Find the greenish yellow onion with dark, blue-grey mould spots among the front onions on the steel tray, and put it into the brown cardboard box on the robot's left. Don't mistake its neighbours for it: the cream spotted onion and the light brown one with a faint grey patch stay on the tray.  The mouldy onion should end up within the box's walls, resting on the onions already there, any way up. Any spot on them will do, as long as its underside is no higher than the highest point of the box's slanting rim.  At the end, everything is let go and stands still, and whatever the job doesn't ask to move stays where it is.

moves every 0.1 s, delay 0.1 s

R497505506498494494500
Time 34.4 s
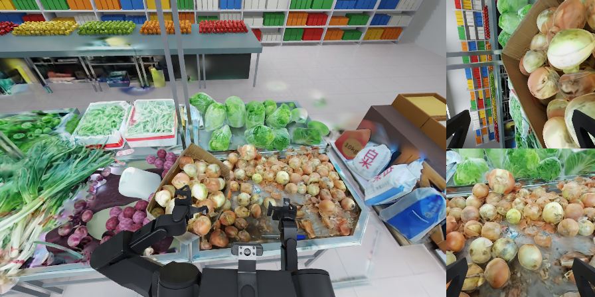C545 R577743391503536593600503496099e584770281 L460700377505536593502593464099e385707314

R493512510496488489500
R495516514495486486500
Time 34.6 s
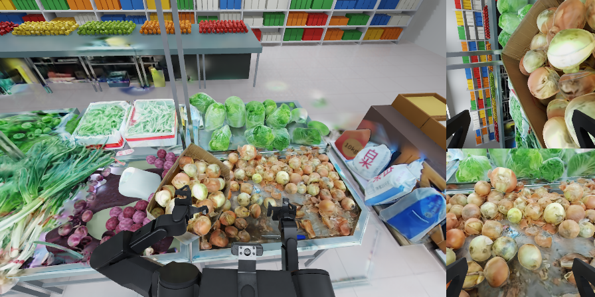C545 R576745392498538592600495504099e589768283 L460700377505536593502593464099e385707314

R494516515495486486500
R493518514495486486500
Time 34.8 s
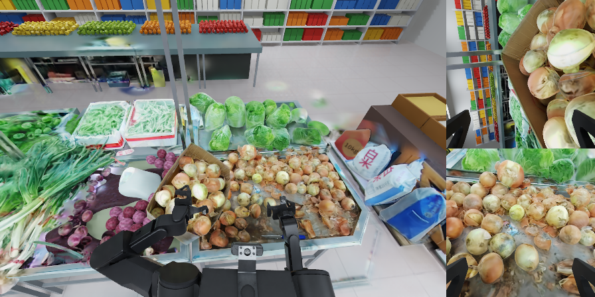C545 R575747395493541591598485515099e595766285 L460700377505536593502593464099e385707314

R493518514495487486500
R493519514495487487500
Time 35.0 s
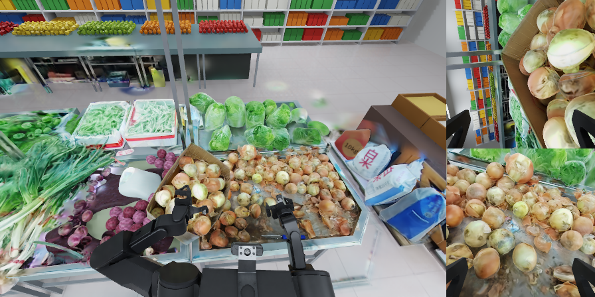C545 R574749397490544589595478522099e600764288 L460700377505536593502593464099e385707314

R493518514495486487500
R495519513494486487500
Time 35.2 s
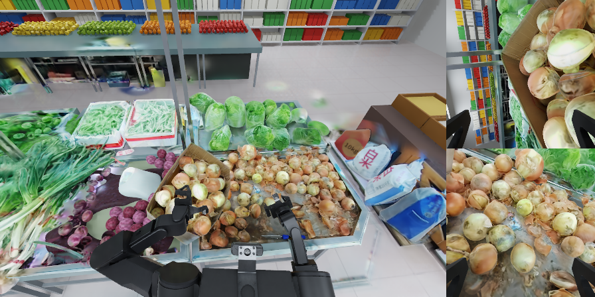C545 R572752400484549586588468535099e606761293 L460700377505536593502593464099e385707314

R495518514495486487500
R494518514495487486500
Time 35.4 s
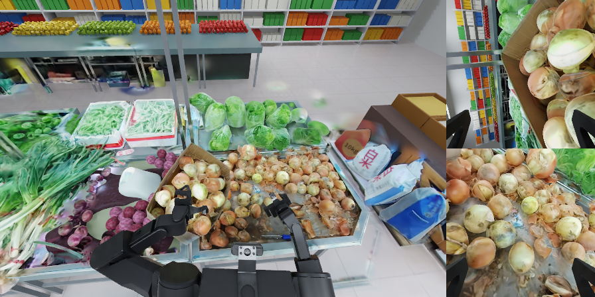C545 R571755403480554582581461545099e610757297 L460700377505536593502593464099e385707314

R494519513495487486500
R495519512495486486500
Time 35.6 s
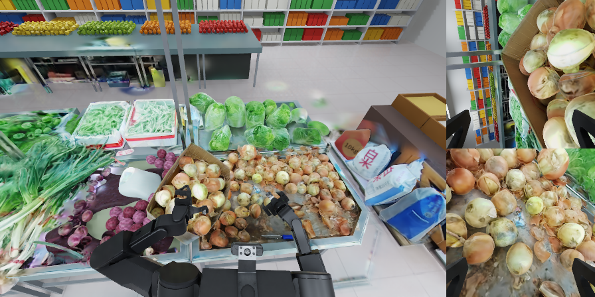C545 R569757405478557579574457552099e613755301 L460700377505536593502593464099e385707314

R498520512495487485500
R499520513495488485500
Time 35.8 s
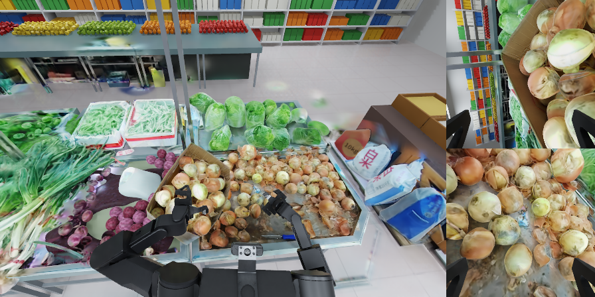C545 R568760408476563574561451562099e616750307 L460700377505536593502593464099e385707314

R497520513495487486500
R497520513495487486500
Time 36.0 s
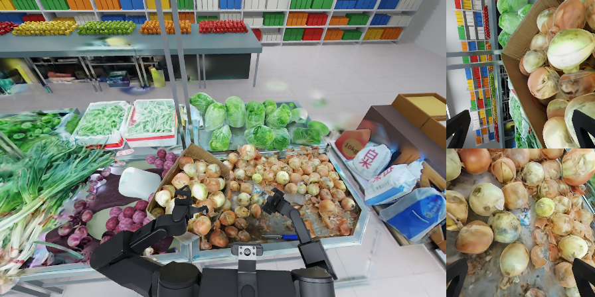C545 R566763410474567569549447570099e618747313 L460700377505536593502593464099e385707314

R499521512495488485500
R498521511495487485500
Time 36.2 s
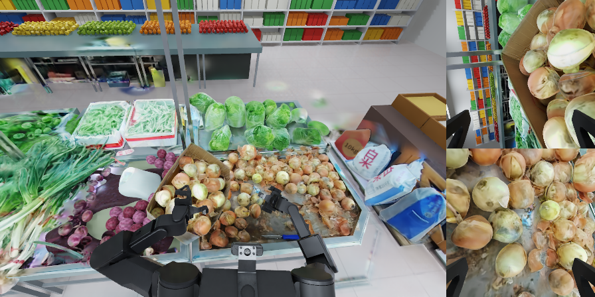C545 R565766413475572565536445575099e618743319 L460700377505536593502593464099e385707314

R497521511495487486500
R499521512495488486500
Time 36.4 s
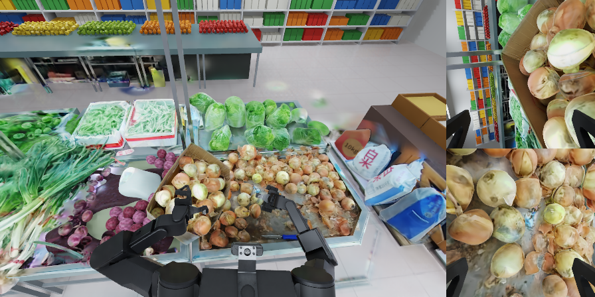C545 R564770415476576560523444580099e618739324 L460700377505536593502593464099e385707314

R498521511495488486500
R497521510495487486500
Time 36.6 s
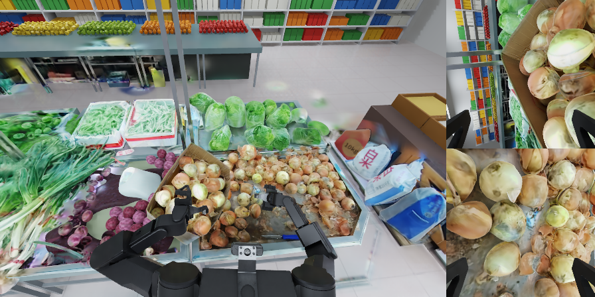C545 R565773418479580556510445583099e618735329 L460700377505536593502593464099e385707314

R494521509494486486500
R492521509494487486500
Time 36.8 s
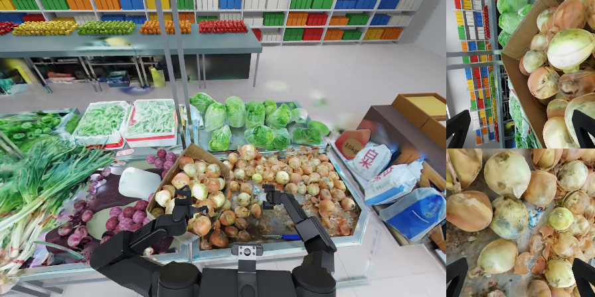C545 R565775419481583552499447585099e617731333 L460700377505536593502593464099e385707314

R492521509495487486500
R494522507495486486500
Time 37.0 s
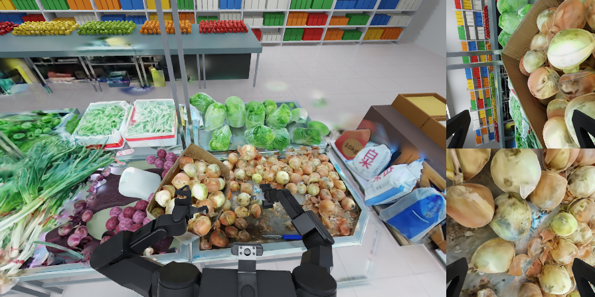C545 R563779422485587547482451585099e614726341 L460700377505536593502593464099e385707314

R496522507494486485500
R497520507495488486500
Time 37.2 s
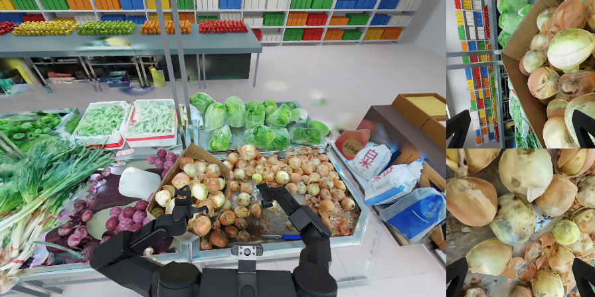C545 R563783424489590542468457584099e610721346 L460700377505536593502593464099e385707314

R496517506496490488500
R498516503496492490500
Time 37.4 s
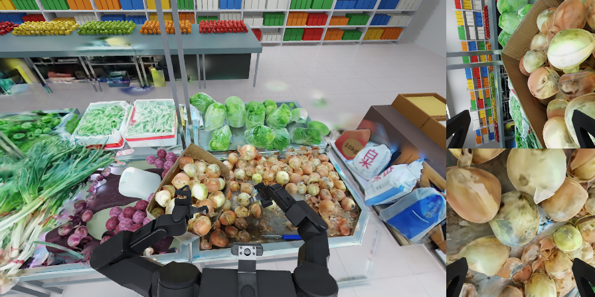C545 R562786425493592539459461582099e607718350 L460700377505536593502593464099e385707314

R499511501498496494500
R500508501499497495500
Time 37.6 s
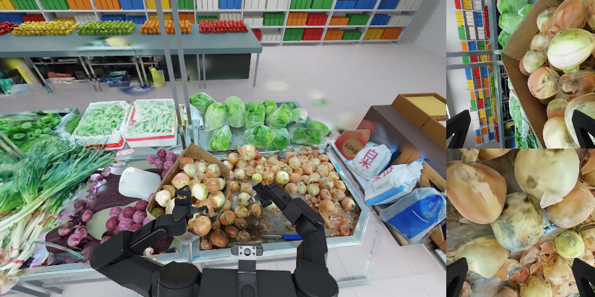C545 R562788426496593537454465582099e604716353 L460700377505536593502593464099e385707314

R499510500498495495500
R497510502498494494500
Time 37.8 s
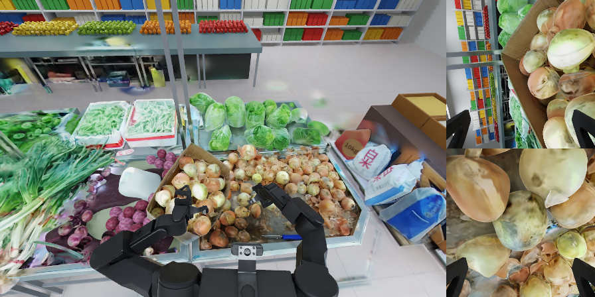C545 R563789426497593536451467581099e603715354 L460700377505536593502593464099e385707314

R496508503498494494500
R497508503498495494500
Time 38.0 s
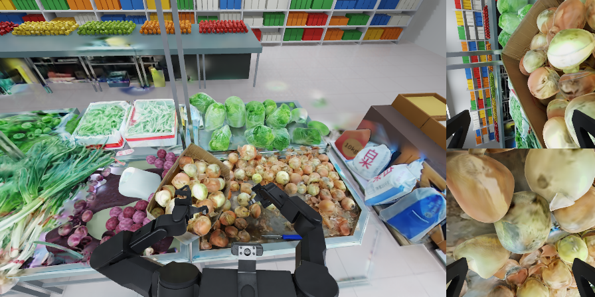C545 R562791426499594535446470579099e601714355 L460700377505536593502593464099e385707314

R499507502499497495500
R499505500
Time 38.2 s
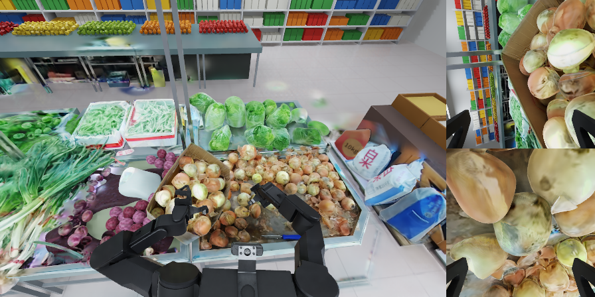C545 R562792427501594534444473578099e599713357 L460700377505536593502593464099e385707314

R499503499
R498502500
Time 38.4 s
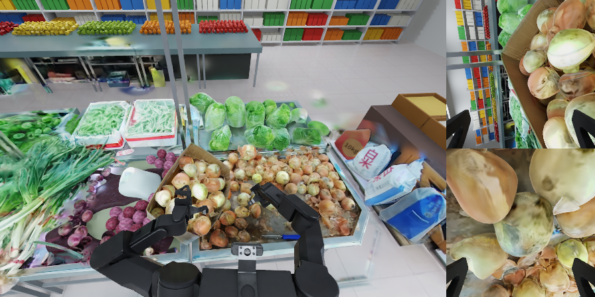C545 R562792427501594534443473578099e598713357 L460700377505536593502593464099e385707314

R498502500
R498501499
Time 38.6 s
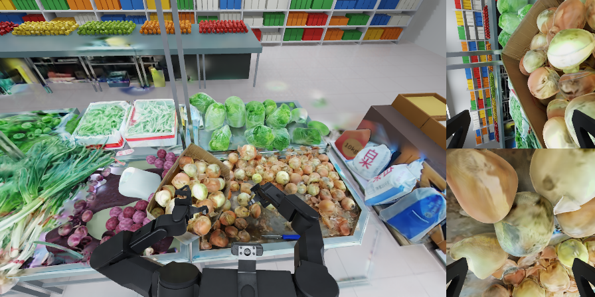C545 R563792427502594534443473578099e598713357 L460700377505536593502593464099e385707314

R498501499
hold
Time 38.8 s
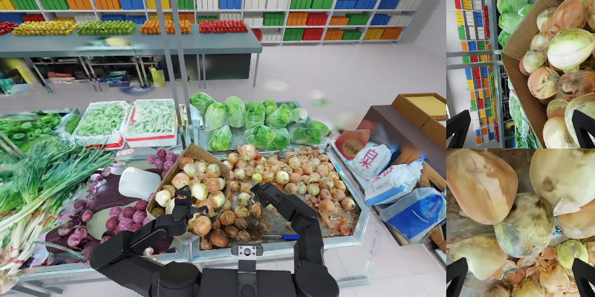C545 R562792427502594534443473578099e598713357 L460700377505536593502593464099e385707314

hold
R499513506
R498524511500500501500
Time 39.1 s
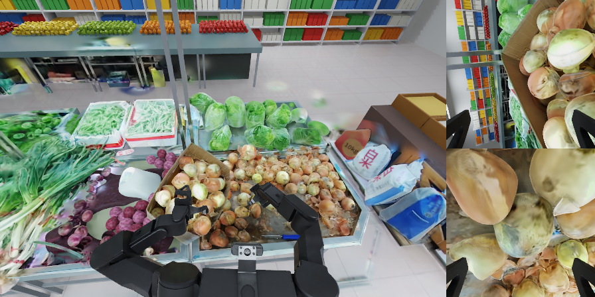C545 R561794428500594535442472577099e596713358 L460700377505536593502593464099e385707314

R501522508
R507519505499503498500
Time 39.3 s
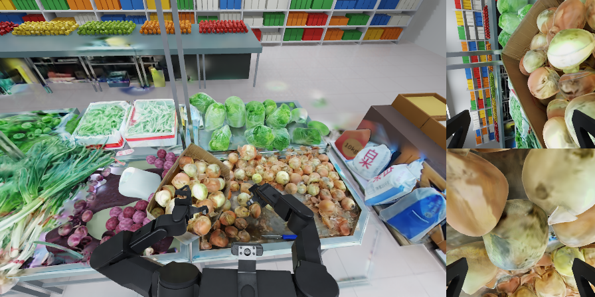C545 R559798430500594534442472577099e592713359 L460700377505536593502593464099e385707314

R509519505
R506519503
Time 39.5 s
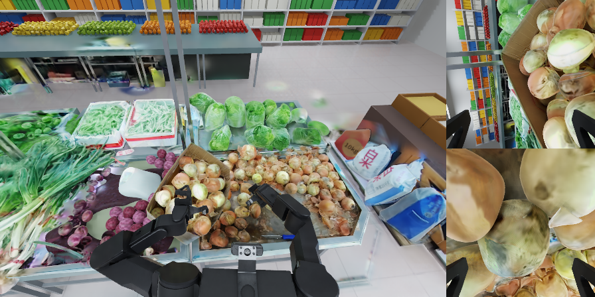C545 R561800432501594535443472577099e588714360 L460700377505536593502593464099e385707314

R504512501
R504510500
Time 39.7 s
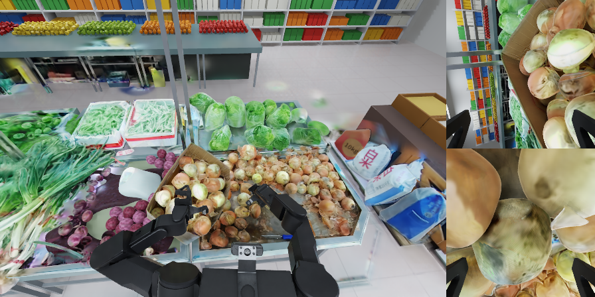C545 R561802433501594535443472577099e586714360 L460700377505536593502593464099e385707314

R505511501
R504512500
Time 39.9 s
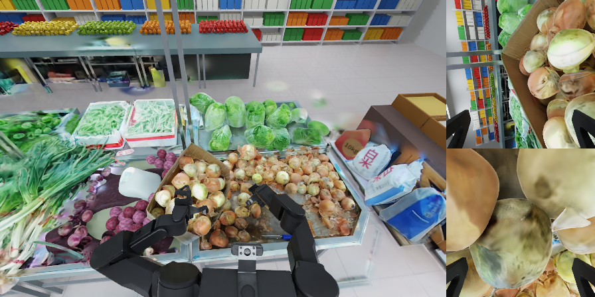C545 R561803434501594535443471577099e583714361 L460700377505536593502593464099e385707314

R503512499
R504512498
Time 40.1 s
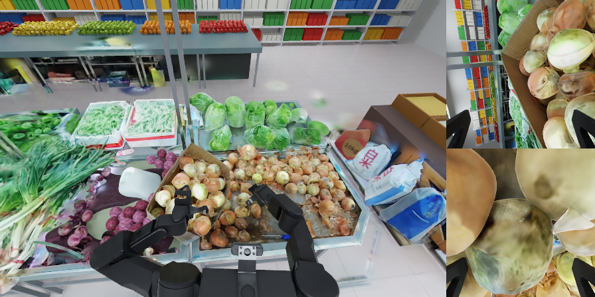C545 R561804435501593536443471577099e581714361 L460700377505536593502593464099e385707314

R505513498
R504513497
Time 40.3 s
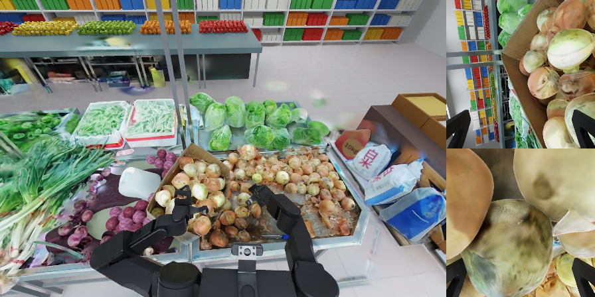C545 R561805436501593536443471577099e579715362 L460700377505536593502593464099e385707314

R503511496
R503508496
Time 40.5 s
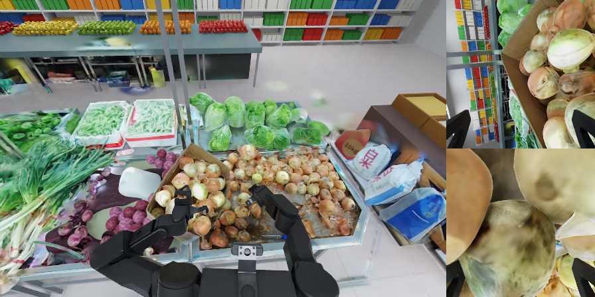C545 R561806436501593535443472577099e577715362 L460700377505536593502593464099e385707314

R504506496
R503505496
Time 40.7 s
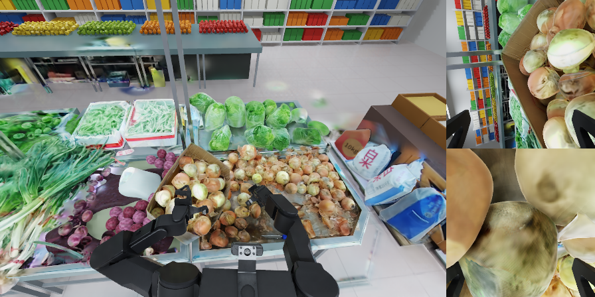C545 R562806436502594535444472578099e577715362 L460700377505536593502593464099e385707314

R502505496
R502505496
R502505496
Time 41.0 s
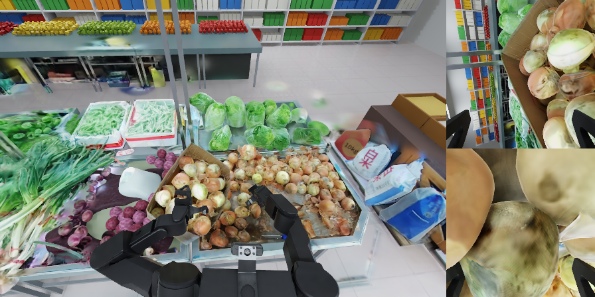C545 R562807435502594535444472578099e577715362 L460700377505536593502593464099e385707314

R502503497
hold
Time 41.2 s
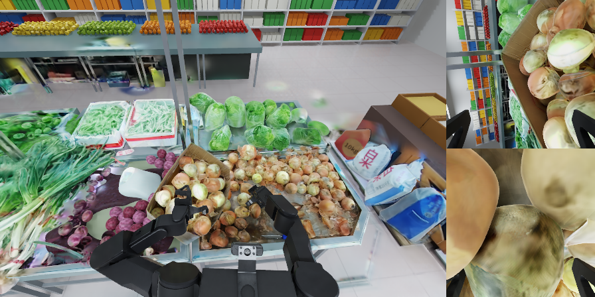C545 R562808435502594534444472578099e577716361 L460700377505536593502593464099e385707314

hold
hold
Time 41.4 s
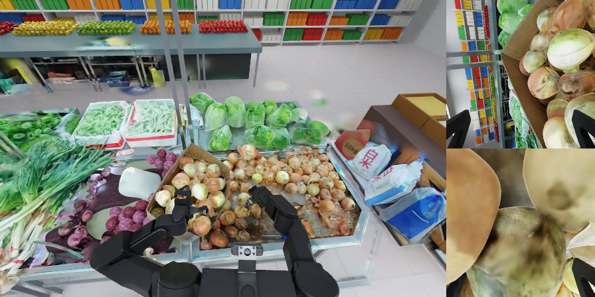C545 R561808435502594534443472578099e577716361 L460700377505536593502593464099e385707314

hold
R501500501500500501460
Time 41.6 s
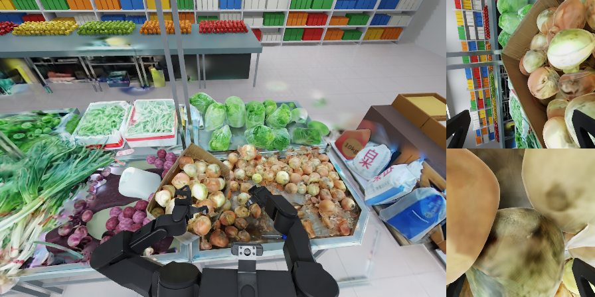C545 R561808435501594535443472578099e577716361 L460700377505536593502593464099e385707314

R501500501500500500460
R501500501500500500473
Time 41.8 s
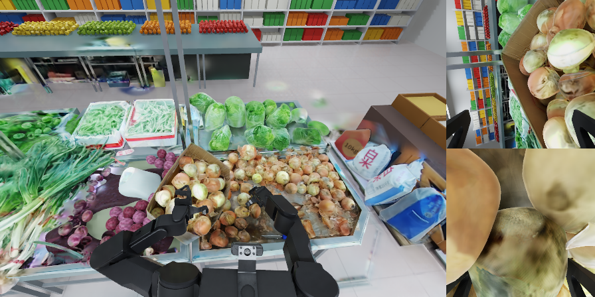C545 R561808435501594534443472578081e577716361 L460700377505536593502593464099e385707314

R500500500500500500479
R501500500500500500479
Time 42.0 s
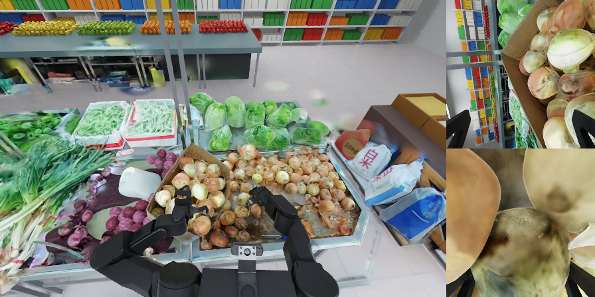C545 R561808435501594534443472578078e577716361 L460700377505536593502593464099e385707314

R500500500500500500479
R501496505
R501492509
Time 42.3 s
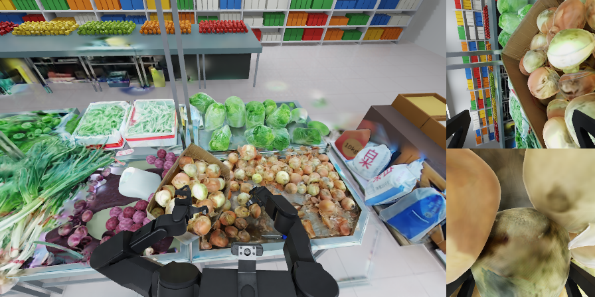C545 R562808435500594534444472578078e576715362 L460700377505536593502593464099e385707314

R504484512
R504479512
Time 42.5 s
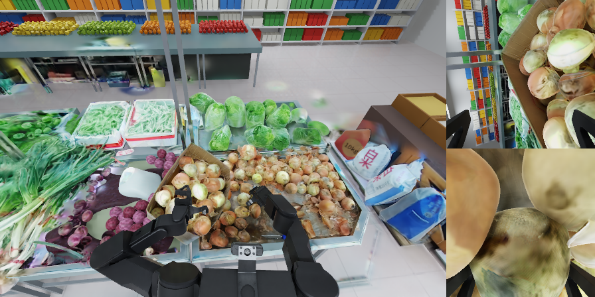C545 R562808435500594533444473578078e575715362 L460700377505536593502593464099e385707314

R502464514502501501490
R500452517505501502490
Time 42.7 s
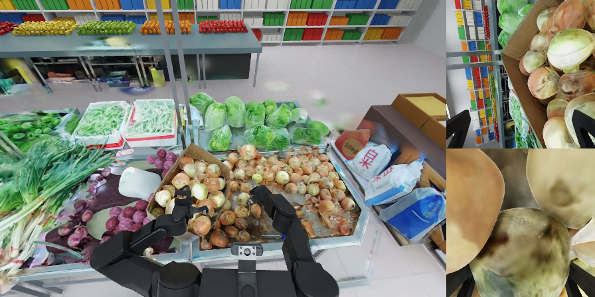C545 R563805434503595531444476579078e578713362 L460700377505536593502593464099e385707314

R495448516508504510490
R489451512509506516490
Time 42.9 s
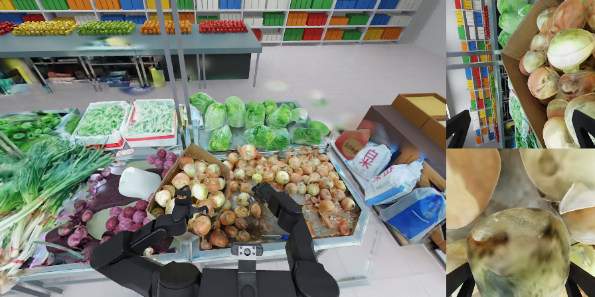C545 R566797437502594535449471581078e586711361 L460700377505536593502593464099e385707314

R483453507507506519490
R483456504506507518490
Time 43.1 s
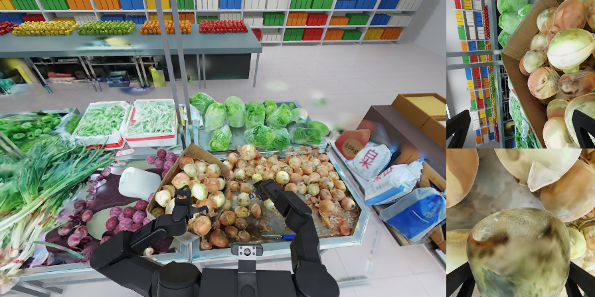C545 R565789438493592539458462583078e595711359 L460700377505536593502593464099e385707314

R482456503506507518490
R481455503506507519490
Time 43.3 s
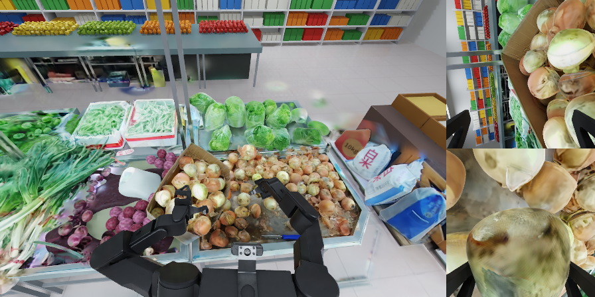C545 R563783438486590542469456584078e601712356 L460700377505536593502593464099e385707314

R481453504506507518490
R480451504505507518490
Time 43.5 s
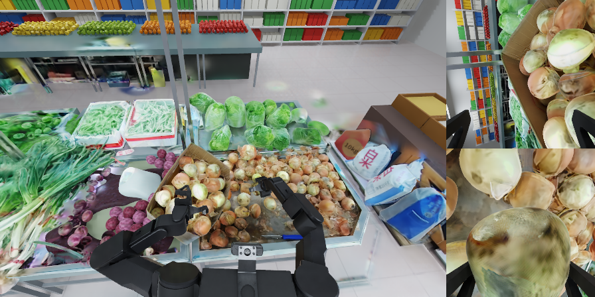C545 R561776438479586546480450584078e605714353 L460700377505536593502593464099e385707314

R476450503504507519490
R474449503503507519490
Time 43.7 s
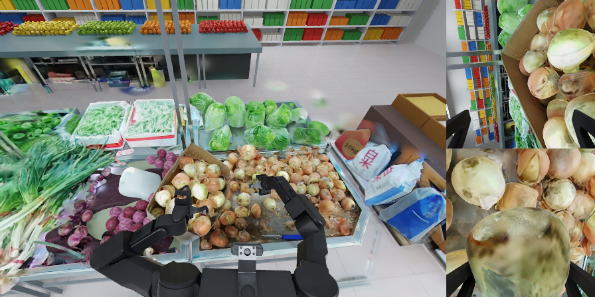C545 R557769438472583549492448585078e607716351 L460700377505536593502593464099e385707314

R472450504503507519490
R469450504502507519490
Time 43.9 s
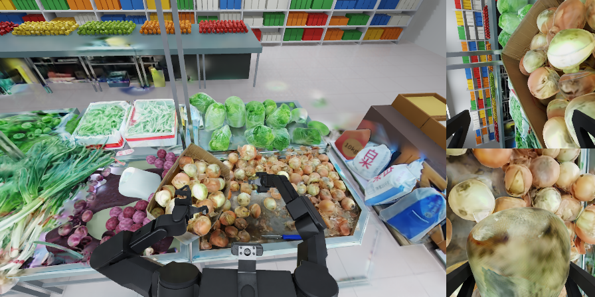C545 R555763438468580550501447585078e607718350 L460700377505536593502593464099e385707314

R460451502500507519490
R454451502500506519490
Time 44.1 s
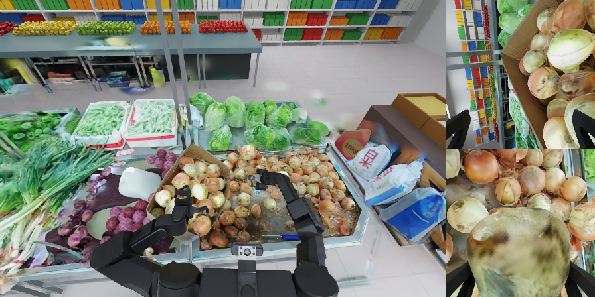C545 R550755439462577552516450585078e605722349 L460700377505536593502593464099e385707314

R451453503499506519490
R453456502498507518490
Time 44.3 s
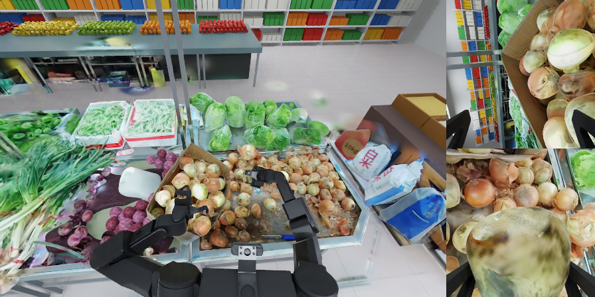C545 R541748439457573553527455585078e600724350 L460700377505536593502593464099e385707314

R455461503497506516490
R456466501497505515490
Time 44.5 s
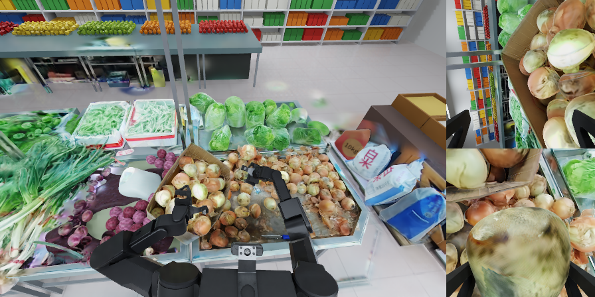C545 R534743440453570553536461584078e594726352 L460700377505536593502593464099e385707314

R464471502498505512490
R465476502496505511490
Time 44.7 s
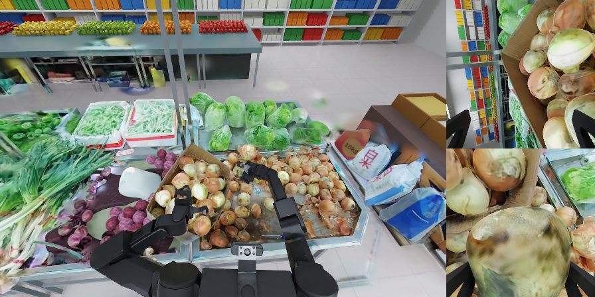C545 R527739441450568554543466583078e589727353 L460700377505536593502593464099e385707314

R464477503495506512490
R463478502496504511490
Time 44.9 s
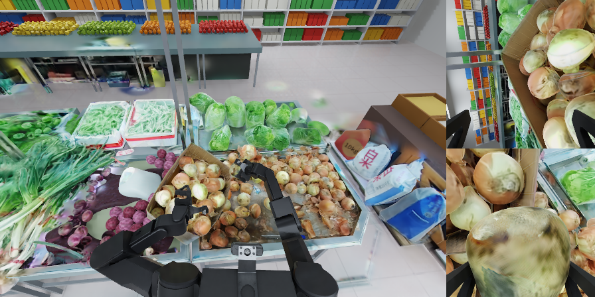C545 R522737442449567554551473582078e583728353 L460700377505536593502593464099e385707314

R461478501495504510490
R461478504494506511490
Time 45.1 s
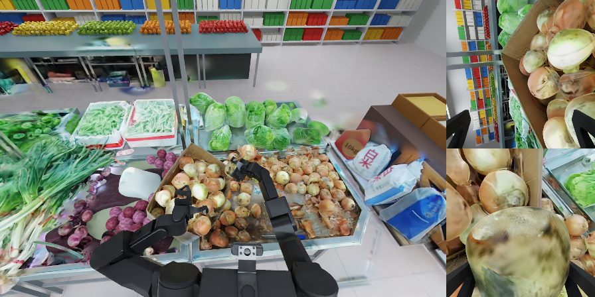C545 R516737442448567553554478581078e579729354 L460700377505536593502593464099e385707314

R462477505496505510490
R460477505496505509490
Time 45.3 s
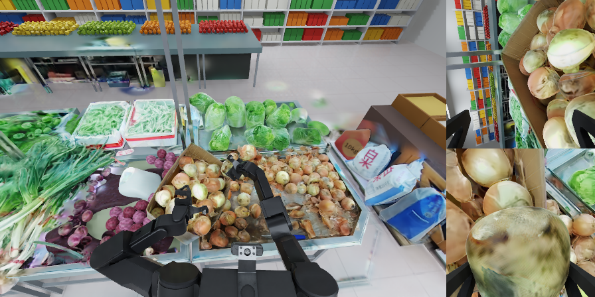C545 R508736443446567552560487579078e572729355 L460700377505536593502593464099e385707314

R463479506495506509490e478485509
R465481505496505508490e482483509
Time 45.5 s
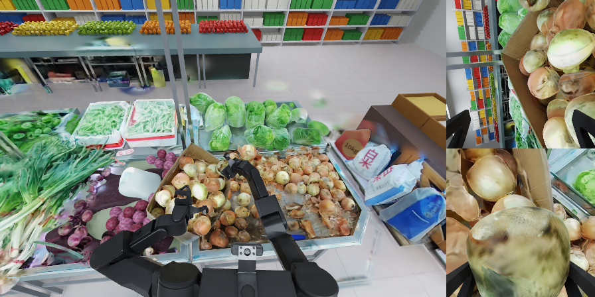C545 R502735444445566551566497575078e568727356 L460700377505536593502593464099e385707314

R478483503500502503490
R479486502500501504490
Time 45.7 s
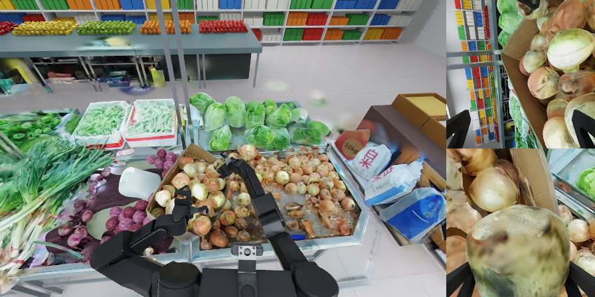C545 R498735445446566551568499573078e565725357 L460700377505536593502593464099e385707314

R479485503499502505490
R479485503499502504490
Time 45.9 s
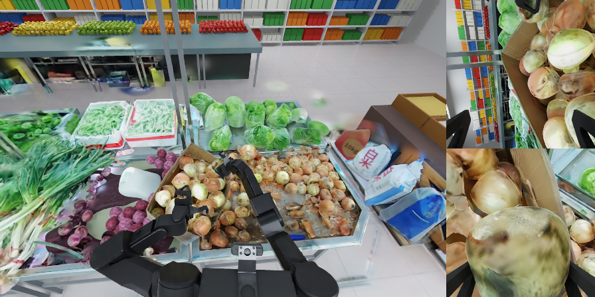C545 R496736445446567551570502571078e563725358 L460700377505536593502593464099e385707314

R480481503500501504490e493485508
R484480503501501504490e498484508
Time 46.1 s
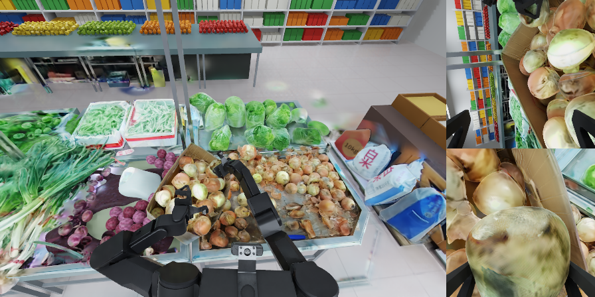C545 R492736446444566550572507569078e561723358 L460700377505536593502593464099e385707314

R489482504503501501490
R489485503501501503490
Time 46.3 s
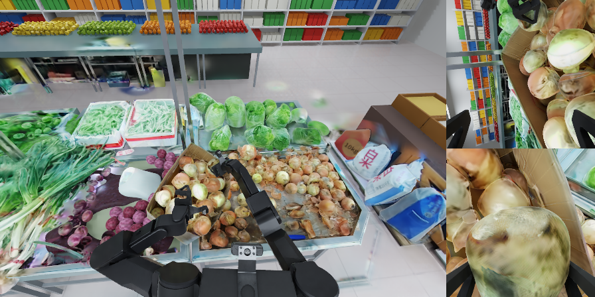C545 R491735446445566551572506569078e561722359 L460700377505536593502593464099e385707314

R489486503500501503490
R484482502501500504490
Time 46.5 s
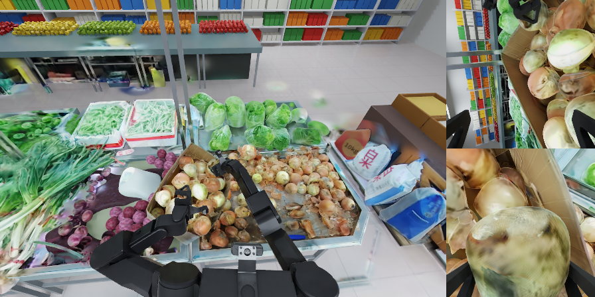C545 R491737447447568551574508567078e560721359 L460700377505536593502593464099e385707314

R485478502502500504490e498485507
R489478502503499503490e501486507
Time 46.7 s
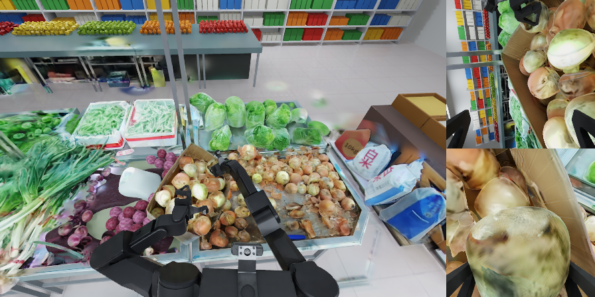C545 R488737446444566550575513565078e559720360 L460700377505536593502593464099e385707314

R496481503505498499490
R500484504503500501490
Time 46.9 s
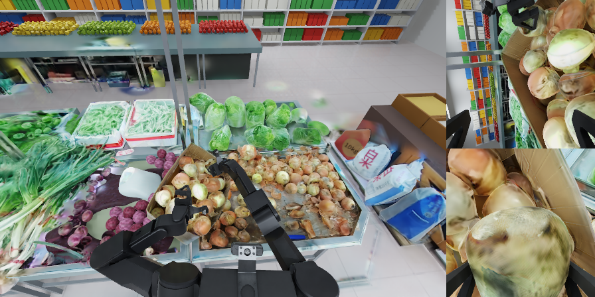C545 R486736446445566550574511567078e559719360 L460700377505536593502593464099e385707314

R500484504503500501490
R500484503503500501490
R499485503
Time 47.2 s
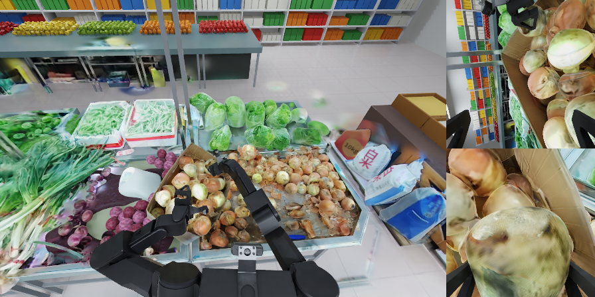C545 R487735446445566551574510567078e559719360 L460700377505536593502593464099e385707314

R498488502
R498492500
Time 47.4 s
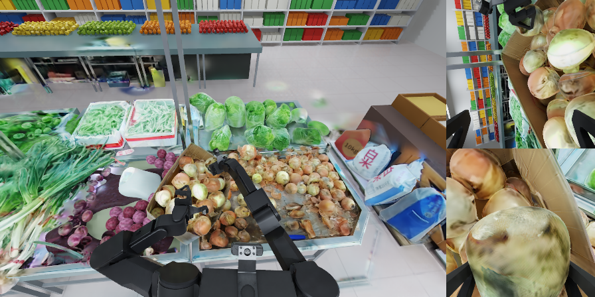C545 R487733447445565552574509567078e559718361 L460700377505536593502593464099e385707314

R498496500
hold
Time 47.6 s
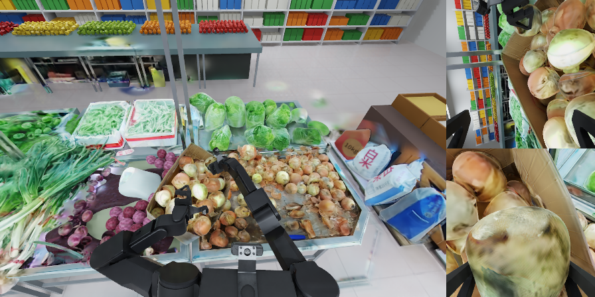C545 R486732447444565552573509567078e559718361 L460700377505536593502593464099e385707314

hold
hold
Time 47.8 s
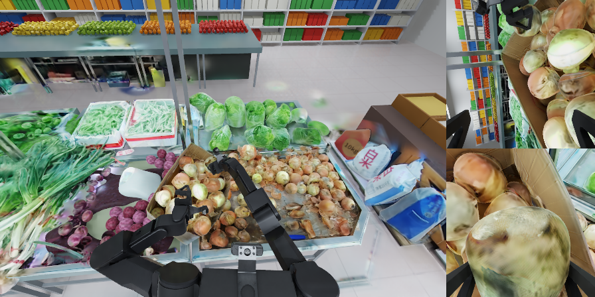C545 R486732447444565552573509567078e559718361 L460700377505536593502593464099e385707314

R494511498
R489519497
R486528494
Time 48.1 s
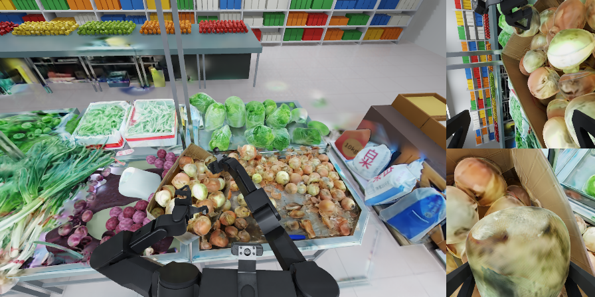C545 R486732448444562555574508567078e559718361 L460700377505536593502593464099e385707314

R487527491497499499490
R488524491497498498490e497499500
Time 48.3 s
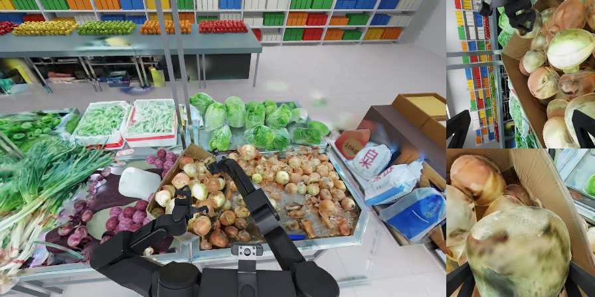C545 R484736447444563553574509567078e558718360 L460700377505536593502593464099e385707314

R491520495e499496502
R495517497
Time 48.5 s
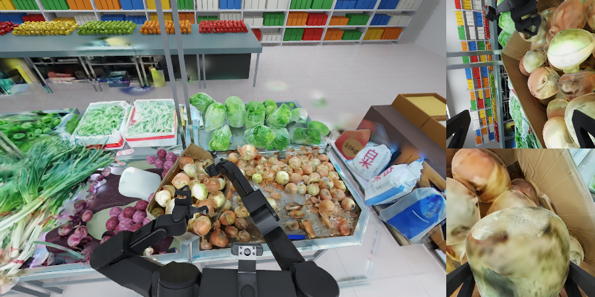C545 R481739446444564552573509568078e557718360 L460700377505536593502593464099e385707314

R497512499
R496509498
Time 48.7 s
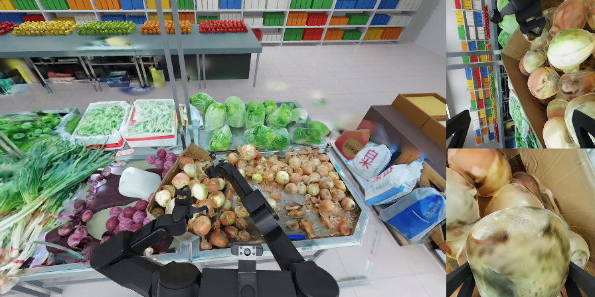C545 R481741446444564553573509567078e557718361 L460700377505536593502593464099e385707314

R494510497
R492511496e499495502
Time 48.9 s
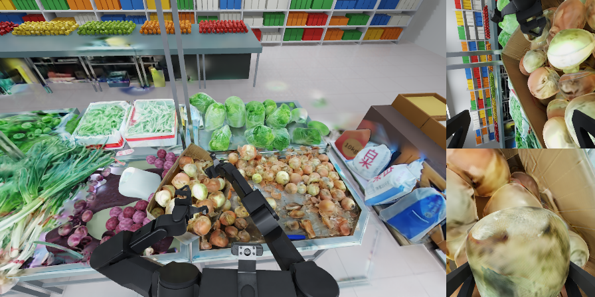C545 R482741447444564553574509567078e557718361 L460700377505536593502593464099e385707314

R491513495e499494502
R496512497
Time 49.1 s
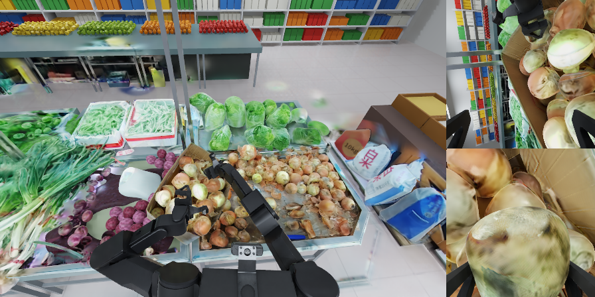C545 R479743445444564552573509568078e557717361 L460700377505536593502593464099e385707314

R501508500
R501505500
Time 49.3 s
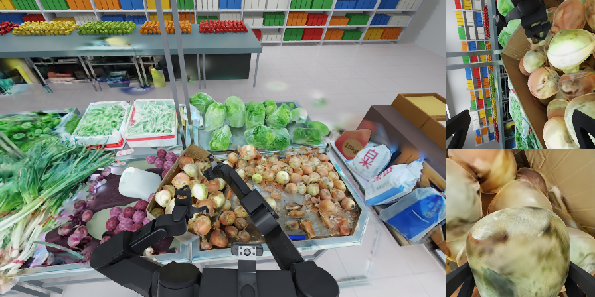C545 R479744445444564552573508568078e556717361 L460700377505536593502593464099e385707314

R501505500
R501505500
R501505500
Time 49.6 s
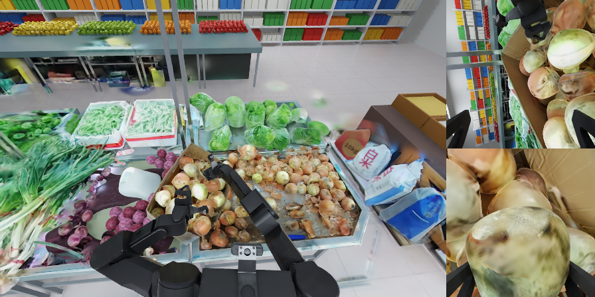C545 R479744446444564552573509568078e556716361 L460700377505536593502593464099e385707314

R501505500
R501505499
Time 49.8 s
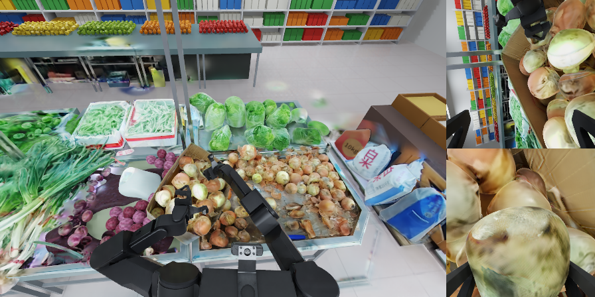C545 R479744446444564552573509568078e556716361 L460700377505536593502593464099e385707314

R500504499
R500503499
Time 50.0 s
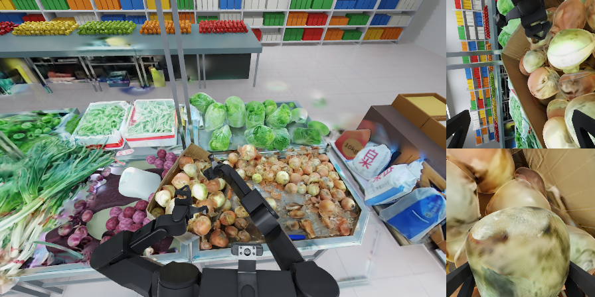C545 R479744446444564552573509568078e556716361 L460700377505536593502593464099e385707314

R500503498
R500503499
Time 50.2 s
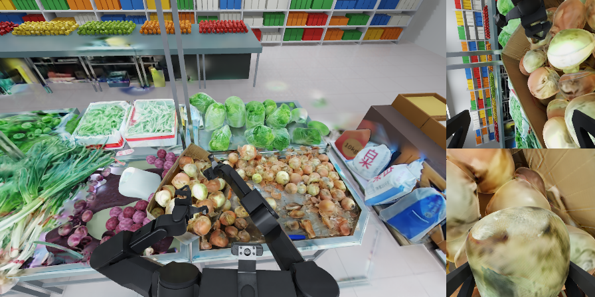C545 R479744446444564552573509568078e556716361 L460700377505536593502593464099e385707314

R500503499
R500503499
R500502499
R500503499
R499502499
R500502499
R500502499
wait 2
R499500500500500500522
R500500500500500500522
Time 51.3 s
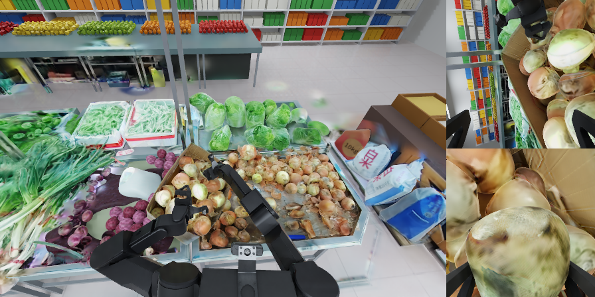C545 R479744446444564552573509568082e556716361 L460700377505536593502593464099e385707314

R500501499500500500518
hold
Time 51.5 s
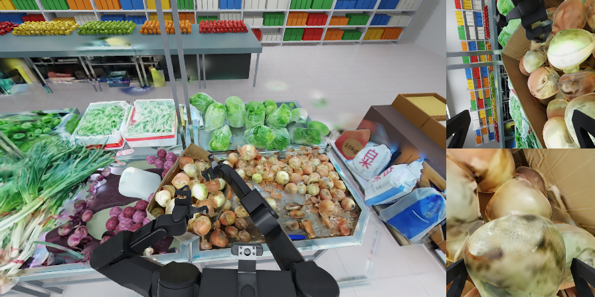C545 R479744446444564552573509568098e556716361 L460700377505536593502593464099e385707314

hold
hold
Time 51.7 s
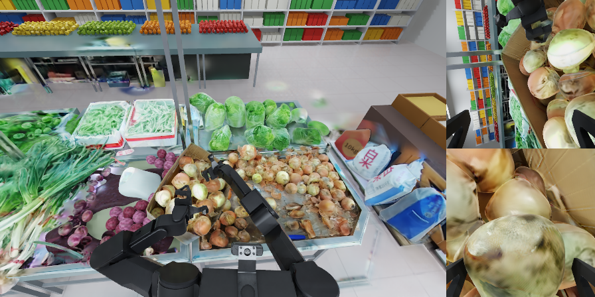C545 R479744446444564552573509567098e557716361 L460700377505536593502593464099e385707314

hold
R504494496
R509488493
R513482490
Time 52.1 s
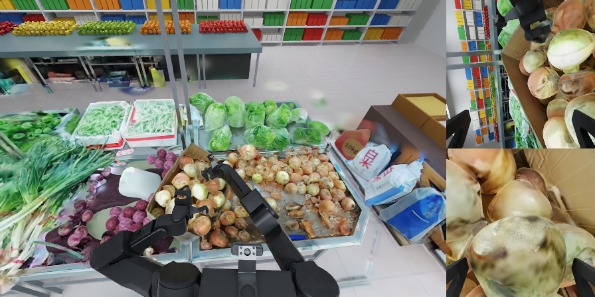C545 R479741444444565552573508568098e558717361 L460700377505536593502593464099e385707314

R520482489
R522473486
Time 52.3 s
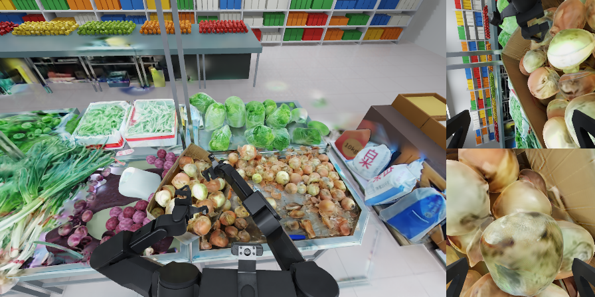C545 R482739442445566552573508568098e561720360 L460700377505536593502593464099e385707314

R521464484e529504500
R518456484502500503500e527497502
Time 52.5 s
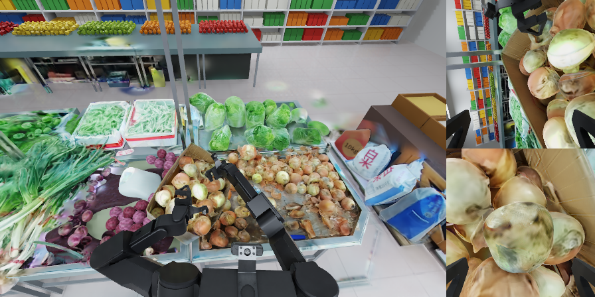C545 R485734439444566551573510567098e565721359 L460700377505536593502593464099e385707314

R520457486504499499500
R509470491503499501500
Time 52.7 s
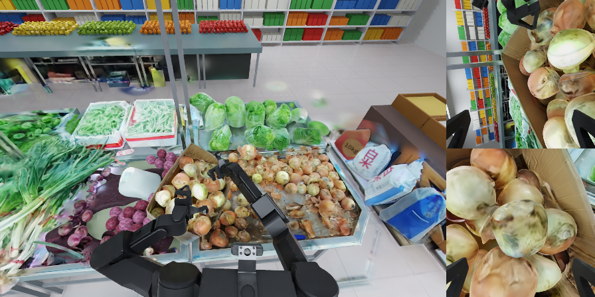C545 R490729435445566551574511567098e570721359 L460700377505536593502593464099e385707314

R502482498503499501500
R502496501
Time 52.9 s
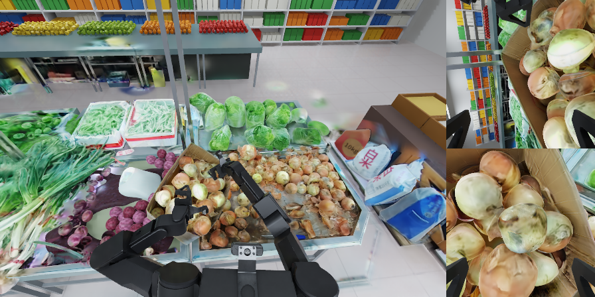C545 R490724433444565552573509568098e572721359 L460700377505536593502593464099e385707314

R503498502
R503498502
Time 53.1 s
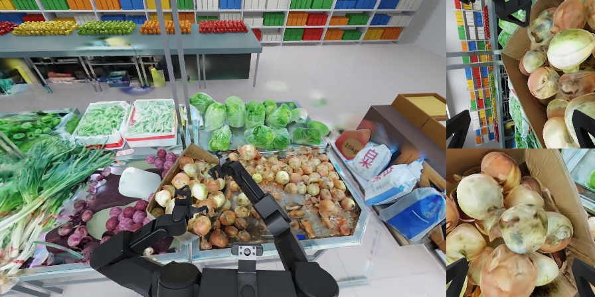C545 R490723433444565552573509568098e572721359 L460700377505536593502593464099e385707314

R503498502
R503498502
R504499502
R503499501
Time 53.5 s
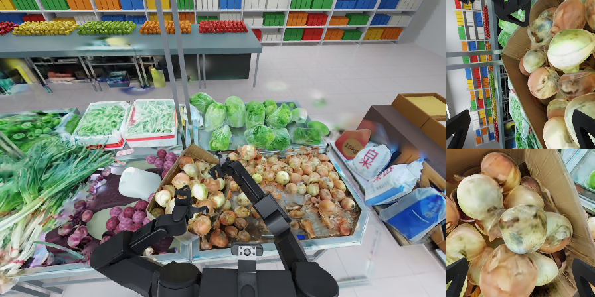C545 R491723434444564552573509568098e572721360 L460700377505536593502593464099e385707314

hold
hold
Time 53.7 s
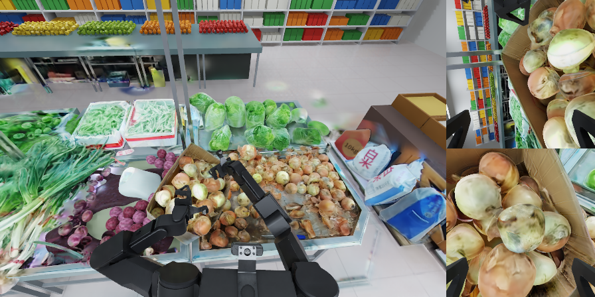C545 R491723434444565552573509568098e572721360 L460700377505536593502593464099e385707314

hold
hold
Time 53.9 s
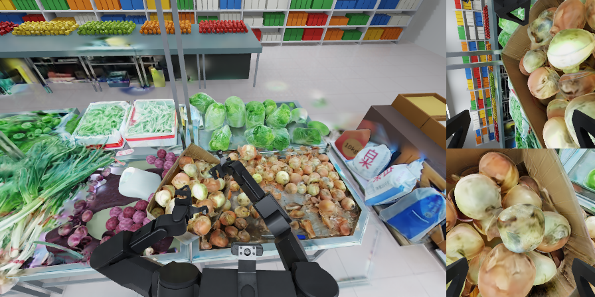C545 R491723434444565552573509568098e572721360 L460700377505536593502593464099e385707314

hold
hold
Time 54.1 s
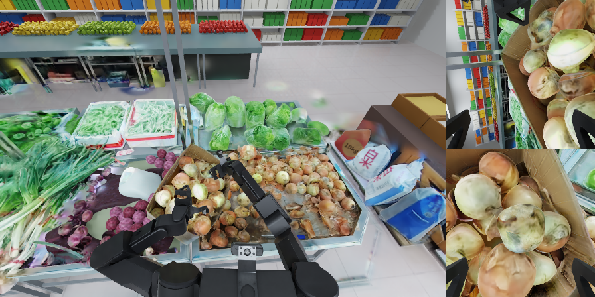C545 R491723434444565552573509568098e572721360 L460700377505536593502593464099e385707314

hold
hold
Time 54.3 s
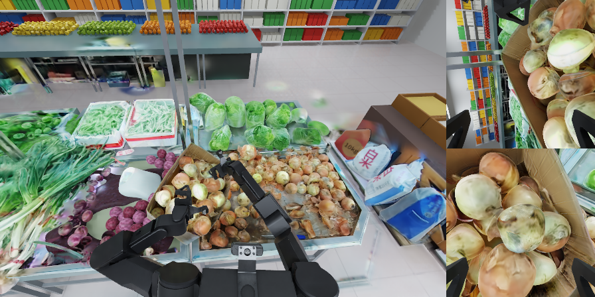C545 R491723434444565552573509568098e572721360 L460700377505536593502593464099e385707314

hold
hold
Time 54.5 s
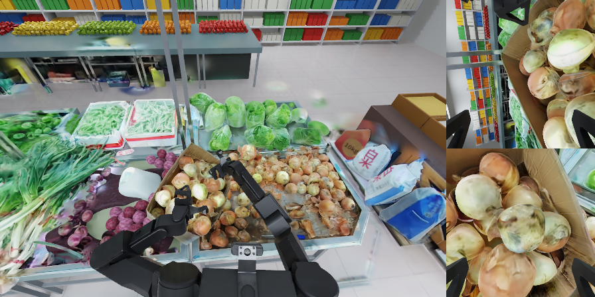C545 R491723434444564552573509568098e572721360 L460700377505536593502593464099e385707314

hold
hold
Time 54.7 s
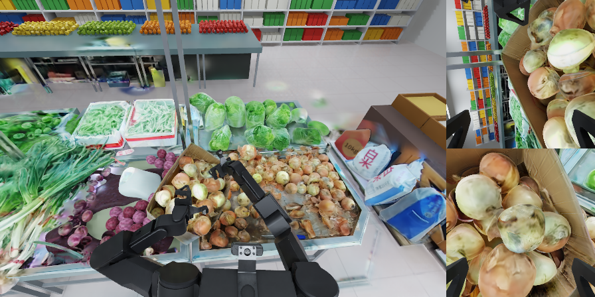C545 R491723434444564552573509568098e572721360 L460700377505536593502593464099e385707314

hold
hold
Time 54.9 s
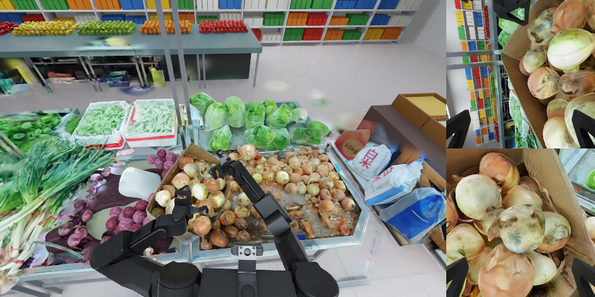C545 R491723434444564552573509568098e572721360 L460700377505536593502593464099e385707314

done
